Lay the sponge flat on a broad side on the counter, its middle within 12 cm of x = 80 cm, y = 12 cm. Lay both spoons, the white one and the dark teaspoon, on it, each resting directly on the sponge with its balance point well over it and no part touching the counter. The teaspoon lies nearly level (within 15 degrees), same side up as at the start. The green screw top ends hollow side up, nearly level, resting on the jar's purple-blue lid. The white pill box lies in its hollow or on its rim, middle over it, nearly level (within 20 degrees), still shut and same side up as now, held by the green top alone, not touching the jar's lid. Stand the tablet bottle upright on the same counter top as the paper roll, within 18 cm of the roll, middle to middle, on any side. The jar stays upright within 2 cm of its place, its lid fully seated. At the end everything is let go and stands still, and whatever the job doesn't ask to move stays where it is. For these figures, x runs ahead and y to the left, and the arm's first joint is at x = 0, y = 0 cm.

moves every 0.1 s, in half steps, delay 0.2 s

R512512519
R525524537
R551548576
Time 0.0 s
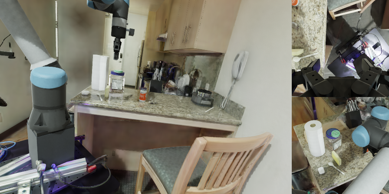C516 R464516456499600499513499401085

R573568608
R590586638
R602600657
R608606668
R611612673
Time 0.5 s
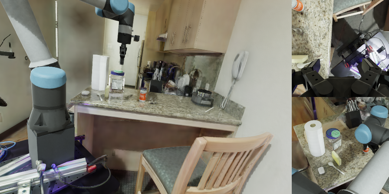C516 R474525470499600499513499401085

R613614674
R612614676
R612614676
R612614676
R607610665
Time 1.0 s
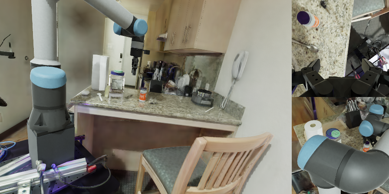C516 R491541496500600499513499401085

R600604656
R581586626
R563568600
R540546566
R523530541
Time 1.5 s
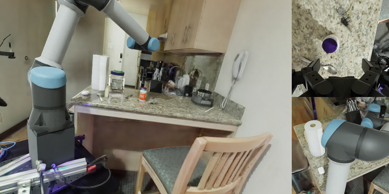C516 R506555518500600499513499401085

R511518521
R505510510
R500508504
R499506502
R497504501
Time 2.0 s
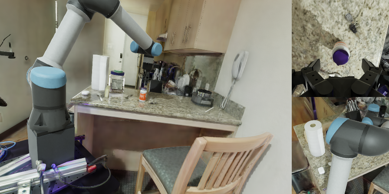C516 R509558523500600499513499401085

hold
hold
hold
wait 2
R501520498501500498489
R503540497501500498489
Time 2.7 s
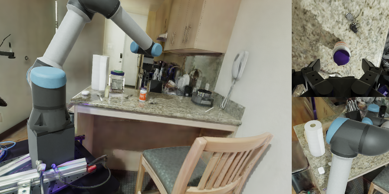C516 R509559524499600499513499401085

R503568497501500498489
R501590496
R501588496
R501580496
R501562496
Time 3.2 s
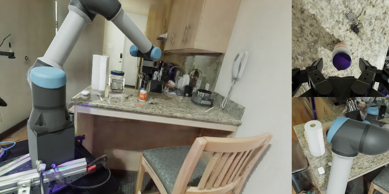C516 R509567524500600500513500401074

R501550496
R501534496
R501522496
R501514496
R501508496
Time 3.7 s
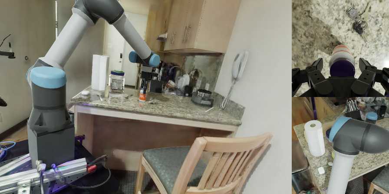C516 R509575524500600500513500401074

R501504496500500500460
R501502498500500500460
R501500498500500500460
hold
R500498500500500500460
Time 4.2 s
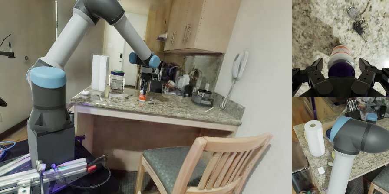C516 R509576523500600500513500401060

R500498500500500500460
R500498500500500500460
R497474501500508500460
R496450500500516500490
R463424497500530500490
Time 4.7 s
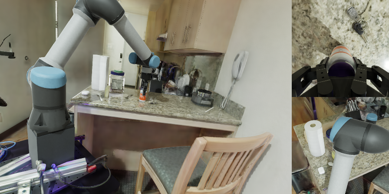C516 R509576523500600500513500401048

R432404494500542500490
R383402489500552500490
R342406484500560500490
R310414483500564500490
R292422481501568498490
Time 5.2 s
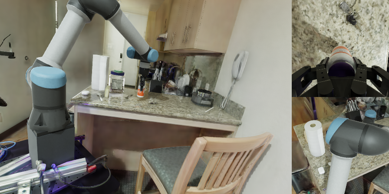C516 R500565522500600499494499400048

R281432487501570498490
R274442493503570499490
R270456505503572499490
R269466515502572501490
R269480530500572500490
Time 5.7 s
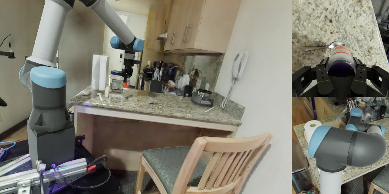C516 R468555520500600499459500409048

R270492541500570500490
R272504552500570500490
R275512562500570500490
R292530562500564500490
R311546560502558501490
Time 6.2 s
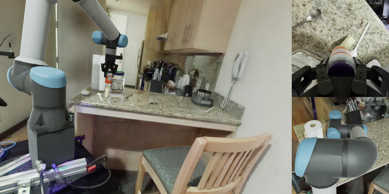C516 R434554526500600499428499430048

R357572547502544501490
R398594535503532499490
R436602523503520499490
R464604512500510500490
R478586507
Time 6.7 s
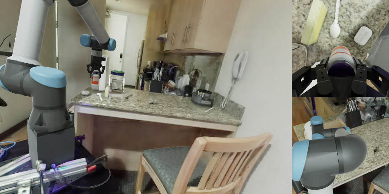C516 R412564533500600500413500450048

R489568502
R493544502
R496526500
R496514500500500500519
R496508500502500501519
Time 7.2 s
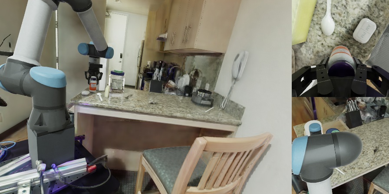C516 R410575534500600499412500452048

R496504500502500501519
R497502501502500501519
R497500501500500500514
hold
hold
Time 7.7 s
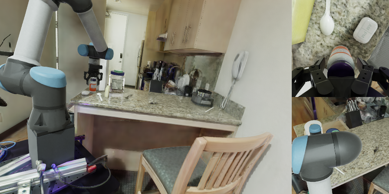C516 R409576534500600500412500452066

hold
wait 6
R500478500
R500454500
R500410500
R500372500
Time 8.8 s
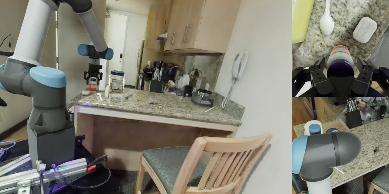C516 R409575534500600499412499452066

R507366492503478499482
R513372481503458497482
R522404470504428495482
R530434460505404493490
R537464452503386492500
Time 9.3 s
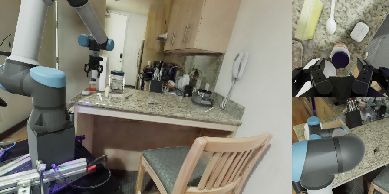C516 R410558533500600500418500443052

R539488446503374491500
R543504448503368491500
R546512451503364491500
R548518458503364491500
R549520465503362491500
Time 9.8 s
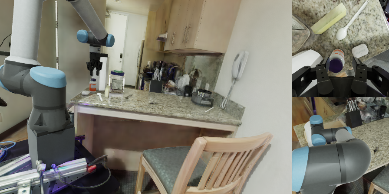C516 R415555527503600502460503408048

R553522473505364491500
R555522478505364491500
R557522485505364491500
R559522490505364491500
R562522495505362491500
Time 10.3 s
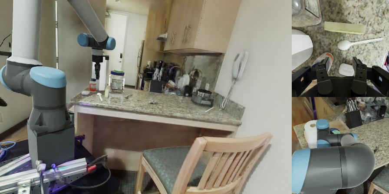C516 R423559521504600507538505407048

R562524499505362491500
R563524504505362491500
R564526506505364491500
R560526510503372491500
R558524511503380491500
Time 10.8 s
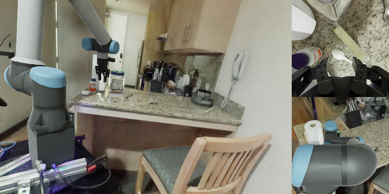C516 R432562521502599512590504456048

R548520509503404492500
R538516508504424495500
R526510505503450497500
R516506504503470499500
R509502503503484499500
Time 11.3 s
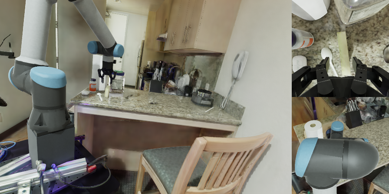C516 R439565522499599513600501507048

R506500502501492498500
R503500503
hold
hold
hold
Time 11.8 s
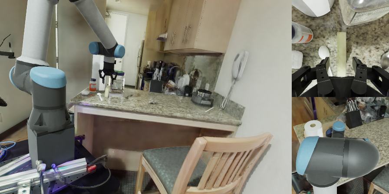C516 R441566522498599513599500514048

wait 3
R499520502
R500542504
R500556506
R500564506
R498558506
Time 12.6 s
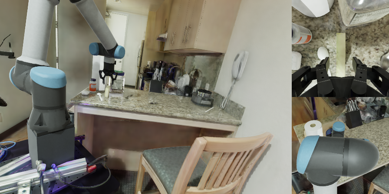C516 R441568523499599514599499515048

R499550504
R497536501
R498524499
R497516497499502502460
R497510497499502502460
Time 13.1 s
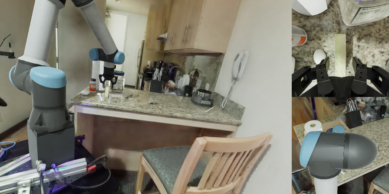C516 R441575525499599514599499515048

R497506497499500502460
R499504497
R499502497499500502466
R501502498500500500480
R501500498500500500487
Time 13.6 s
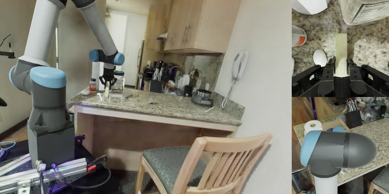C516 R441576524498599514599500514013

R501500498500500500487
R500500500500500500487
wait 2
R508476501
R516454502501502503490
R556436504502508518490
R594424505503514531490
R641422505505524549490
R674424507507530562490
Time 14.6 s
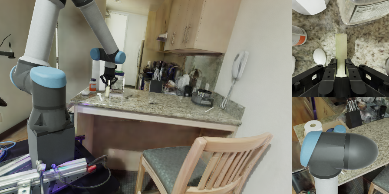C516 R444572524494599514599504512013

R700436518509534574490
R714448528511538581490
R716472550510540583490
R714492566511540585490
R706516589509540584490
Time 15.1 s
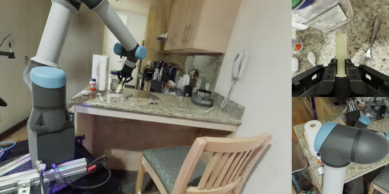C516 R471563527463591520592539497013

R699536603509540584490
R677552604508536576490
R656566598507532567490
R612576571505524549490
R572584548503516531490
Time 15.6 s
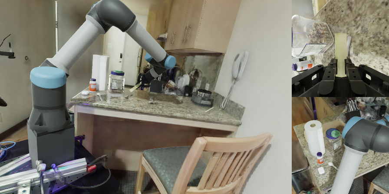C516 R501567541434567535566573484013

R541574528502508518490
R520562514501504509490
R511542506
R505528504
R504516501500500500540
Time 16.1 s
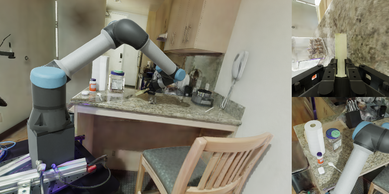C516 R509578547428557540554582481013

R502508501500500500540
R502504501500500500540
R502502501500500500540
R502502501500500500532
R502502501500500500518
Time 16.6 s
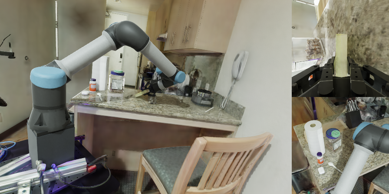C516 R510579547428557540554582481038

hold
hold
hold
hold
R515498495
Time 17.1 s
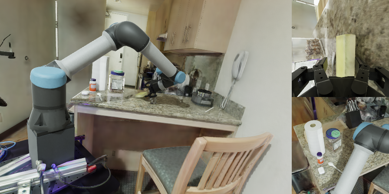C516 R510580547428557540554582481056

R532498488
R542476484494498487500
R547454481489496477500
R527442480480494461480
R507432481476492449480
R458452476469488433480
R412476472465486421490
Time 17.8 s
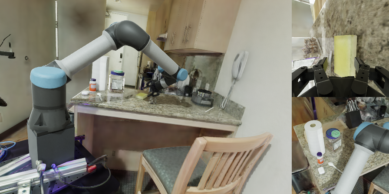C516 R515576544434566535563575478056

R370502465460484411494
R340520460459484404500
R336526459460486406500
R341526458465486410500
R372518466471488428500
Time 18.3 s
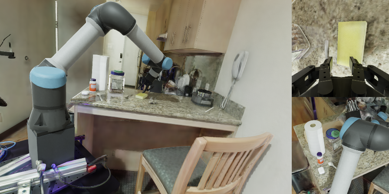C516 R499576540466593514589536473036

R397512473478492443500
R432504481487494461500
R459500489492496476500
R477496494497498486500
R488494498498500493500
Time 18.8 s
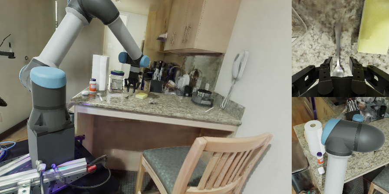C516 R483579535497600500597503476036

R494494500
R496494500
R497494501
R498496499
hold
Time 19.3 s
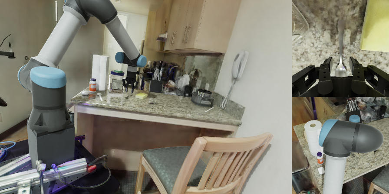C516 R482579535500600499597500476036

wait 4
R502516501
R504532501500502500500
R504542501
R502548501
R501546498
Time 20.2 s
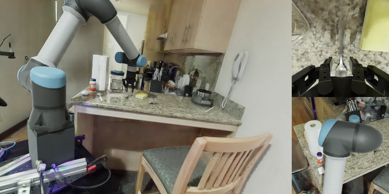C516 R482580535501600500597500475036

R501542498
R501532498
R501524498
R499518497
R499514497
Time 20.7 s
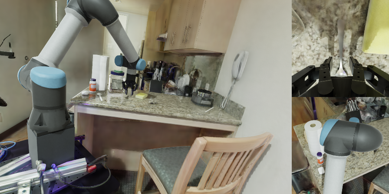C516 R482585535501600500597499475036

R499510497499500502464
R501506498499500502464
R501504498499500502464
hold
R500498500500500500479
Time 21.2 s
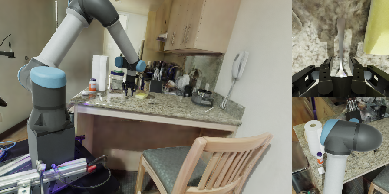C516 R482587535500600500597500475022

R500496500500500500493
R499496502500500500494
R499498502500500500494
R499498502500500500494
R501478503
R501456503
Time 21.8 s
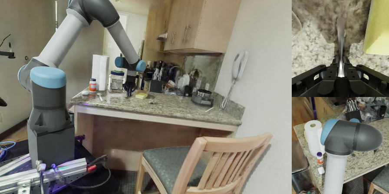C516 R482587535500600500597500475006

R524436511501502498494
R546422519501504498494
R591428536501510498494
R629438548501514498494
R644452553501516498494
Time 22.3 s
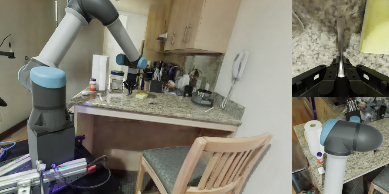C516 R485580536500600499597500474006

R651466554500516500494
R626476545500512500494
R602484536500510500494
R566492522500506500494
R540496513
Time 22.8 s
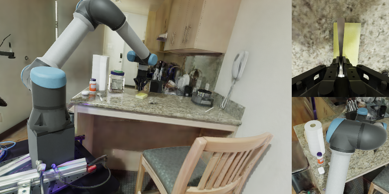C516 R505573544500600500594500467006

R521500506
R511502504
R506502502
hold
hold
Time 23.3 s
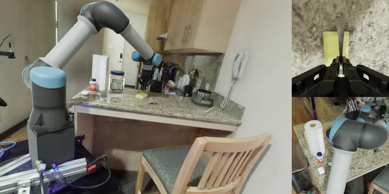C516 R510573546500600500594500466006

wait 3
R500514500
R501528498
R503540499
R503548499
R501544498
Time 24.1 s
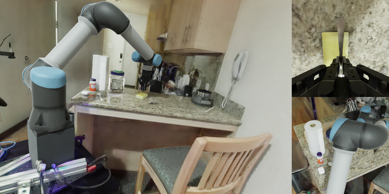C516 R510575546500600500594500465006

R500538500
R500528500
R500518500
R500510500500500500514
R498506499500500500512
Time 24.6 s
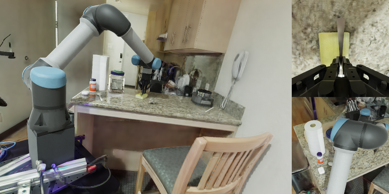C516 R511580546500600500594500465006

R498504499500500500512
R498504499500500500512
hold
hold
hold
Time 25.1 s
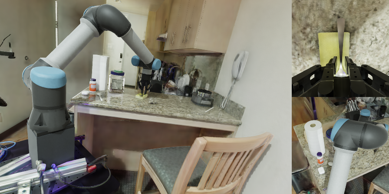C516 R510581546500600500594500465018

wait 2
R500474500
R500450500
R480430490500494500518
R459412483503488499518
R414418462503476499518
R371428444503466499518
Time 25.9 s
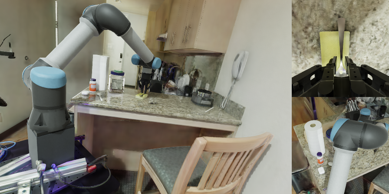C516 R509577545500600499594500466019

R337442427500456500505
R313454416500450500500
R301472409500446500500
R296488405501444498500
R294506405503444499500
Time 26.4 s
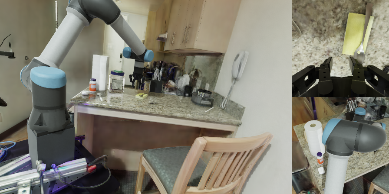C516 R488568536499600499599501486036

R294520405503444499500
R296534405503444499500
R298544406503444499500
R312548414501446498500
R325550418501450498500
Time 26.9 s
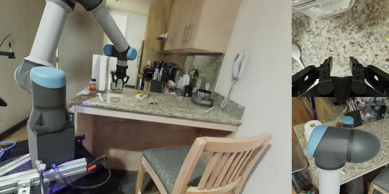C516 R456572521500600500599501515036

R360542435501460498500
R391534449500468500500
R429520467502480501500
R458510480502488501500
R478502490503492499500
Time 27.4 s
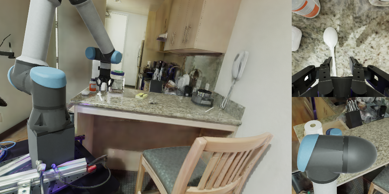C516 R434579511500600499593501536036

R491498497
R496496500
R499494502
R499494502
R502496501
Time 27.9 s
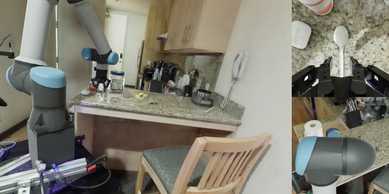C516 R431580510500600500592500539036

hold
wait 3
R502518501
R503534499
R501544498
R501550498
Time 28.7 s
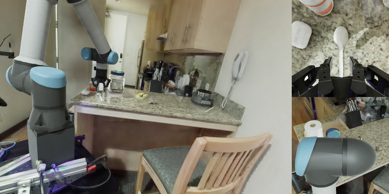C516 R431580510500600501592499539036

R501546498
R499542497
R499530497
R499522497
R499514497
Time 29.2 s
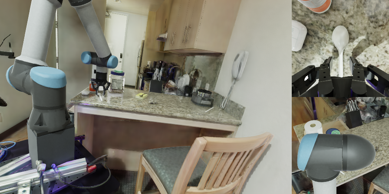C516 R431586510500600501592499539036

R498510499
R498508499497500501464
R498508499497500501464
R500506500497500501464
hold
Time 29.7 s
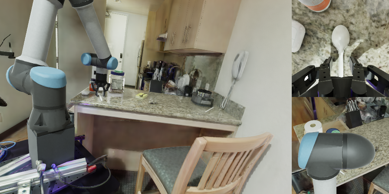C516 R431587510500600500592500539036

R500502500500500500478
R500500500500500500491
R498500499500500500491
R498500499500500500491
R500476500
R504452501
R534426517500510500491
R564406534502520501491
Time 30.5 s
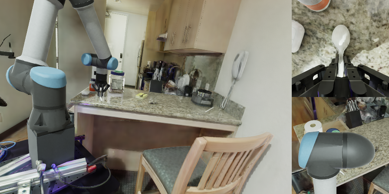C516 R431587510500600499592500539010

R611404558502534501491
R647406576503544499491
R676420590503554499491
R692434597501558498491
R704456601500562500491
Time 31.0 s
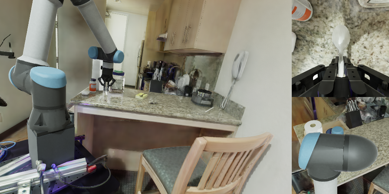C516 R445574517500600500597500525010

R709474603500564500491
R711494604500564500491
R711508604500564500491
R700520599500560500491
R687528593500556500491
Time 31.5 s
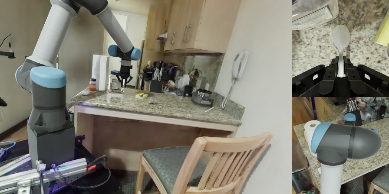C516 R476570533500600500600500493010

R651528575500546500491
R620524557501536498491
R578516537501524498491
R547508522501514498491
R526504512500508500491
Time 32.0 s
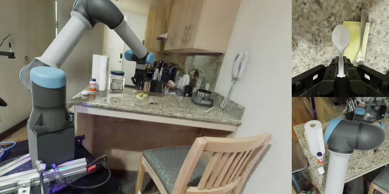C516 R499574545500600499595500468010

R513500505
R508498501
R506498500
R504498500
hold
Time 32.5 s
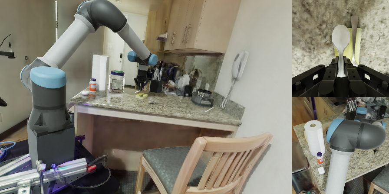C516 R502574546500600499594500465010

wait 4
R497522501
R495544502500502500491
R495552502
R495554502
R495542502
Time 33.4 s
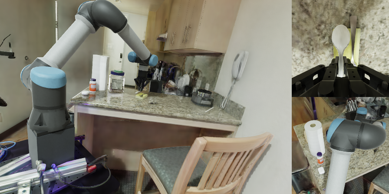C516 R503577546500600499593500464010

R497528501
R497518501500500500514
R497510501500500500512
R497508501500500500512
R497506501500500500512
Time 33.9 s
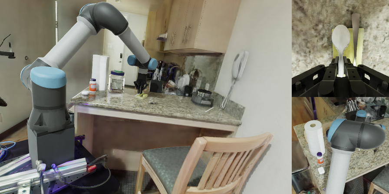C516 R503581547500600499593500464010

R497504501
hold
hold
hold
hold
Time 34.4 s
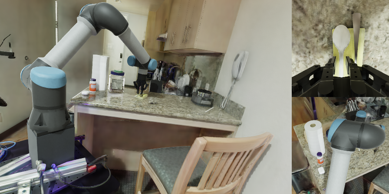C516 R502582547500600499593500464022

hold
R500476500
R500454500
R492432499509492503540
R486412503519486505540
R473410505534474511540
R462414505547464517540
R455422507556456521540
R450428507562450523536
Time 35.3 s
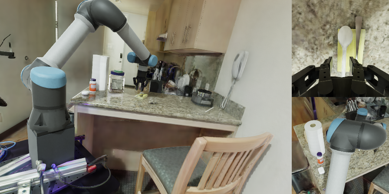C516 R499573547496600508595507471050

R449434507566448522524
R446436508566448522523
R447436506568448523510
R445436505568448523500
R445436505568448523500
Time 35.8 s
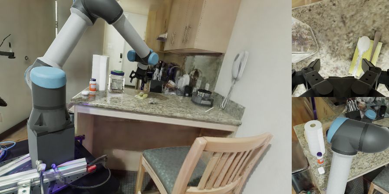C516 R491564548477591536597524502085

R445436505568448523500
R445436505568448523500
R445436503568448523500
R445436503568448523500
R445438503568448525500
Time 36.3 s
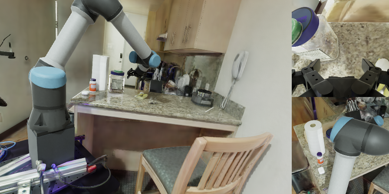C516 R482556549453570554588530538085

R446440501568448525500
R448440502568448525500
R448440502568450525500
R450442503568450525500
R454446502562454523500
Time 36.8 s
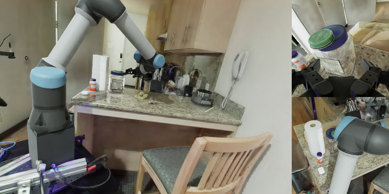C516 R473548550429542556568521570085

R457448501556458523500
R463456501546466519500
R470462502539472516500
R480474501526482510500
R487482500517488506500
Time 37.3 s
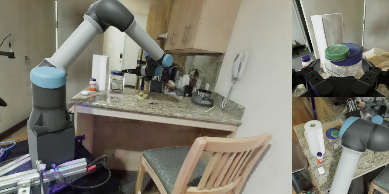C516 R467542550415520548550507586085

R494490500509494503500
R498494499
R500496500
hold
hold
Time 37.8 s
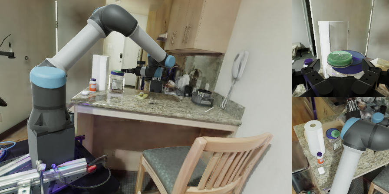C516 R465539550411512544545500589085

hold
hold
hold
hold
R483506506
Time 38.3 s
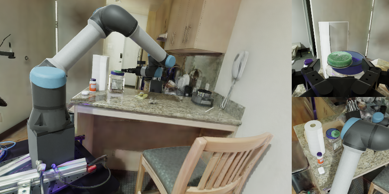C516 R465539550411512544545500590085

R465512513
R440516523
R422518531
R424512532
R434508529
R449504524
R459500519
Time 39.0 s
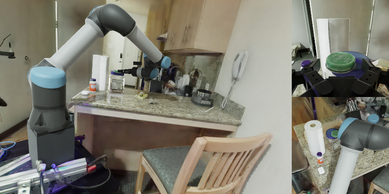C516 R456542554411512544544501590085

R472498513
R482496508
R490496505501500498460
R495494502501500498460
R497494501501500498460
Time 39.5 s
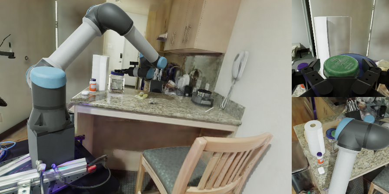C516 R451543556411512544544501590085

R500496500
R500498500500500500460
R501498498500500500460
R501500498500500500460
R501500498500500500460
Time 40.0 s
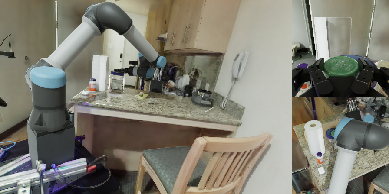C516 R450542556411512544544500590068

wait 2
R502482501497500503490
R502464501492502505490
R501448503463504525490
R502438507435506542490
R501434509400508563490
R501436513375508578490
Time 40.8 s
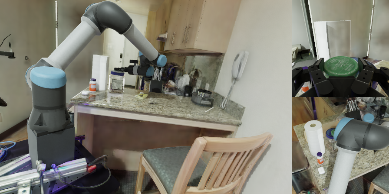C516 R450538556411511544545510589068

R501444515357510588490
R501452515346510593490
R500464517340508592490
R500476517336508591490
R502490518333506590490
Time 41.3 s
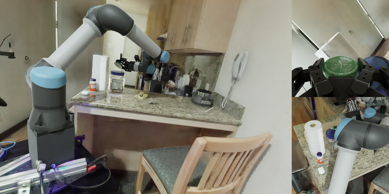C516 R450528558410503544529579554068

R502500518331504587490
R502514518329502588490
R502524518327500587490
R500538517324500591490
R500550517319500591490
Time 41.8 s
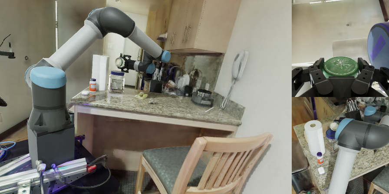C516 R451527560411501545492598483068

R500558517324500589490
R500564517330500584490
R501570515356500573490
R500574513382500559490
R500570511419500540490
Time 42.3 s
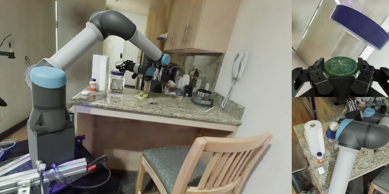C516 R451533562410500545459539417068

R499562508450500524490
R498546506474500514490
R499534504486500508490
R499524502492500504517
R499516502497500503517
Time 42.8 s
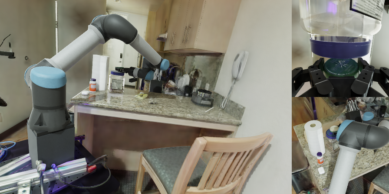C516 R451540563410500545455502410068

R499512502497500501517
R499512502499500502517
R499510502499500502515
R497506501
hold
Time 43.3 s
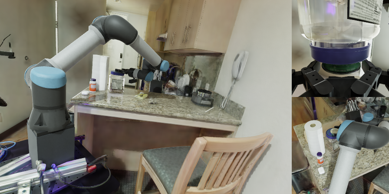C516 R451542563410500545455500410085

hold
hold
hold
hold
R518484492
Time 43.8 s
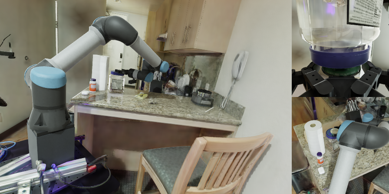C516 R451543563410499545455500410085

R536470483
R558450459502496494500
R573432440506490489500
R546440410517474472479
R514452388525458456479
R466480368536442437479
R430504355545428425490
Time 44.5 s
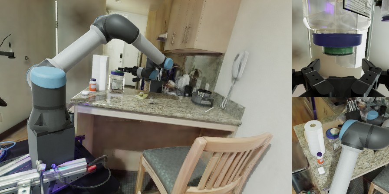C516 R458536555408503539462506408085

R404526356550420416493
R388544358552414411500
R379560372553412409500
R373572383556412408500
R369584398556412408500
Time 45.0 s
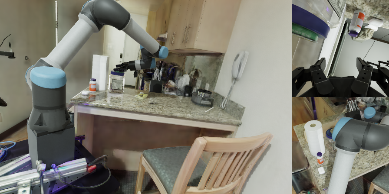C516 R445538534407536506508536407064

R366592412556412408500
R363602426556410408500
R362608436556410406500
R363614445556410406500
R363616449557410408500
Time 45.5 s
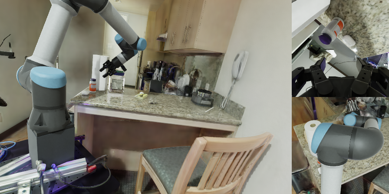C516 R424552520438577484566541437064

R387616460553416413500
R409616469551422419500
R439600480541438434500
R464582487534452449500
R481554493523468466500
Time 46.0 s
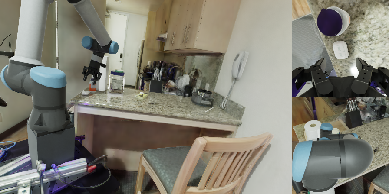C516 R407569514481598489596517479064

R493532495514482480500
R497518497508490490500
R499508497504496495500
R501504498
hold
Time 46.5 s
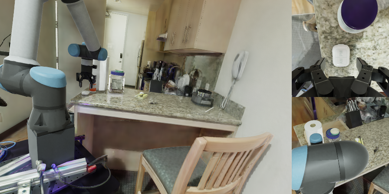C516 R404577513499600500600501497064

hold
hold
hold
hold
hold
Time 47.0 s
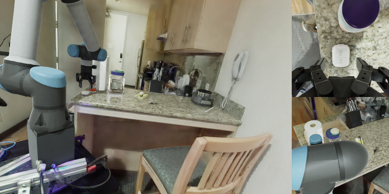C516 R404578513500600500600500497064

R500516500
R500534500
R500544500
R500550500
R500546500
R500540500
R500528500
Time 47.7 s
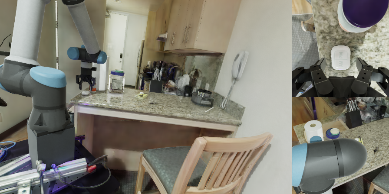C516 R404582513500600500600500497064

R500518500
R500512500
R500506500
R500504500500500500460
R500502500500500500460
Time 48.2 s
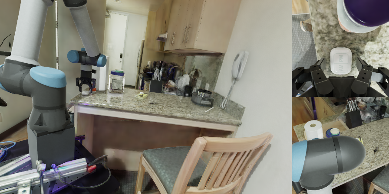C516 R404587513500600500600500497064

R500500500500500500460
hold
R500498500500500500460
R500496500500500500460
R500496500500500500460
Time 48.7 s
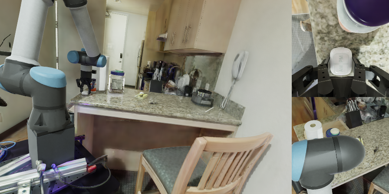C516 R404587513500600500600500497042

R500496500500500500460
hold
hold
hold
hold
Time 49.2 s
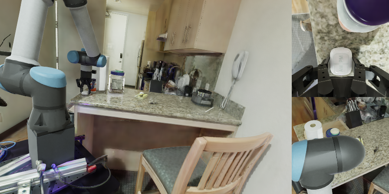C516 R404587512500600500600500497042

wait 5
R500476500
R500452500
R502400501
R504356501
R524324511
R542304520
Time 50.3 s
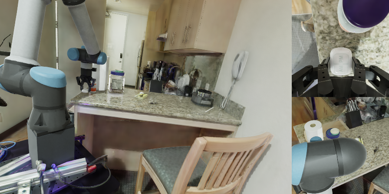C516 R404579513500600500600500497042

R576308537
R605318550
R633342568
R652362584
R659388608
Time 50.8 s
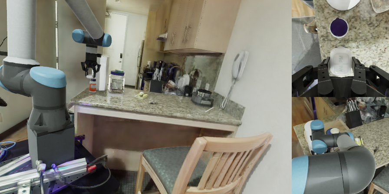C516 R414551518500600500600500497042

R660408627
R651434650
R643454666
R627474669
R611488667
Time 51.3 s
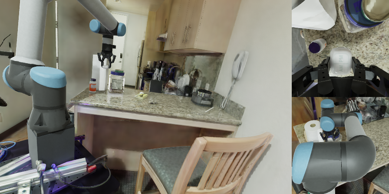C516 R437535537500600501600500497042

R585498638
R565504612
R541508573
R525508543
R513510524
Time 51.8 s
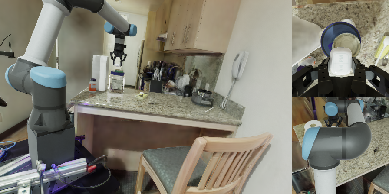C516 R451532558500600501600500497042

R507510511
R502510505
R501510503
R500508500
R500506500
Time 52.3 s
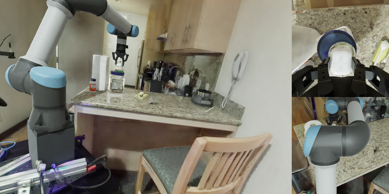C516 R453533561500600501600500497042

hold
hold
hold
hold
hold
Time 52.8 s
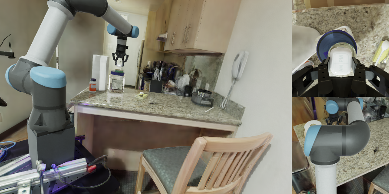C516 R453534561500600500600500497042

R503516499
R506534496
R505540498
R505544498
R503534499
R503524499
R500514500500500500514
R500510500500500500512
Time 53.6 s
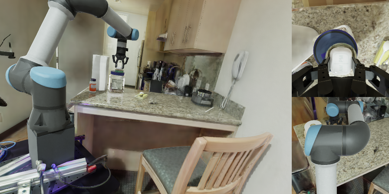C516 R454539561500600500600500497042

R500506500500500500512
R500502500500500500512
R500500500500500500509
hold
hold
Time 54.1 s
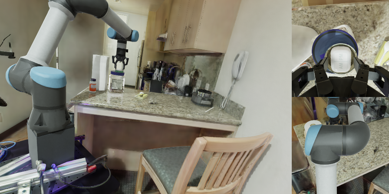C516 R454540561500600500600500497054

hold
R502470501500500500531
R503444499500500500531
R514400490500500500531
R525362484500500500531
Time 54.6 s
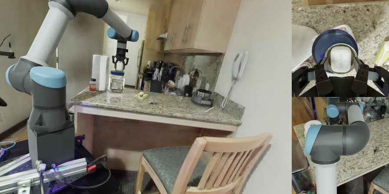C516 R454539561500600500600500497054

R528360483500500500517
R528372483
R520406486
R512438490
R507460494
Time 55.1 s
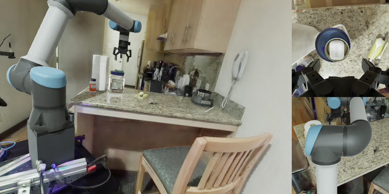C516 R457522559500600499600500497085

R501476496
R501482498
R499486497
R499488497
R501492498
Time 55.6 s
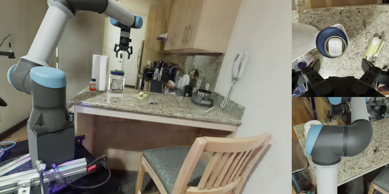C516 R458519559500600499600500497085

R500496500
hold
hold
hold
hold
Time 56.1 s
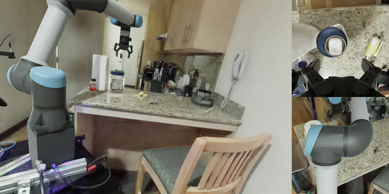C516 R458517558500600500600500497085

hold
hold
hold
hold
hold
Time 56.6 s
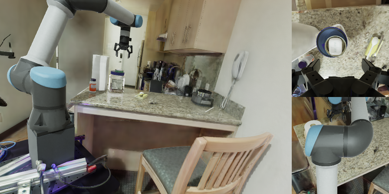C516 R458517558500600500600500497085

hold
hold
hold
hold
hold
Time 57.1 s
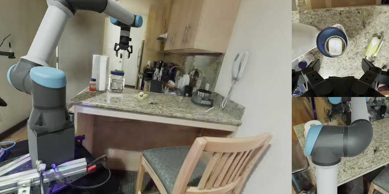C516 R458517558500600500600500497085

done
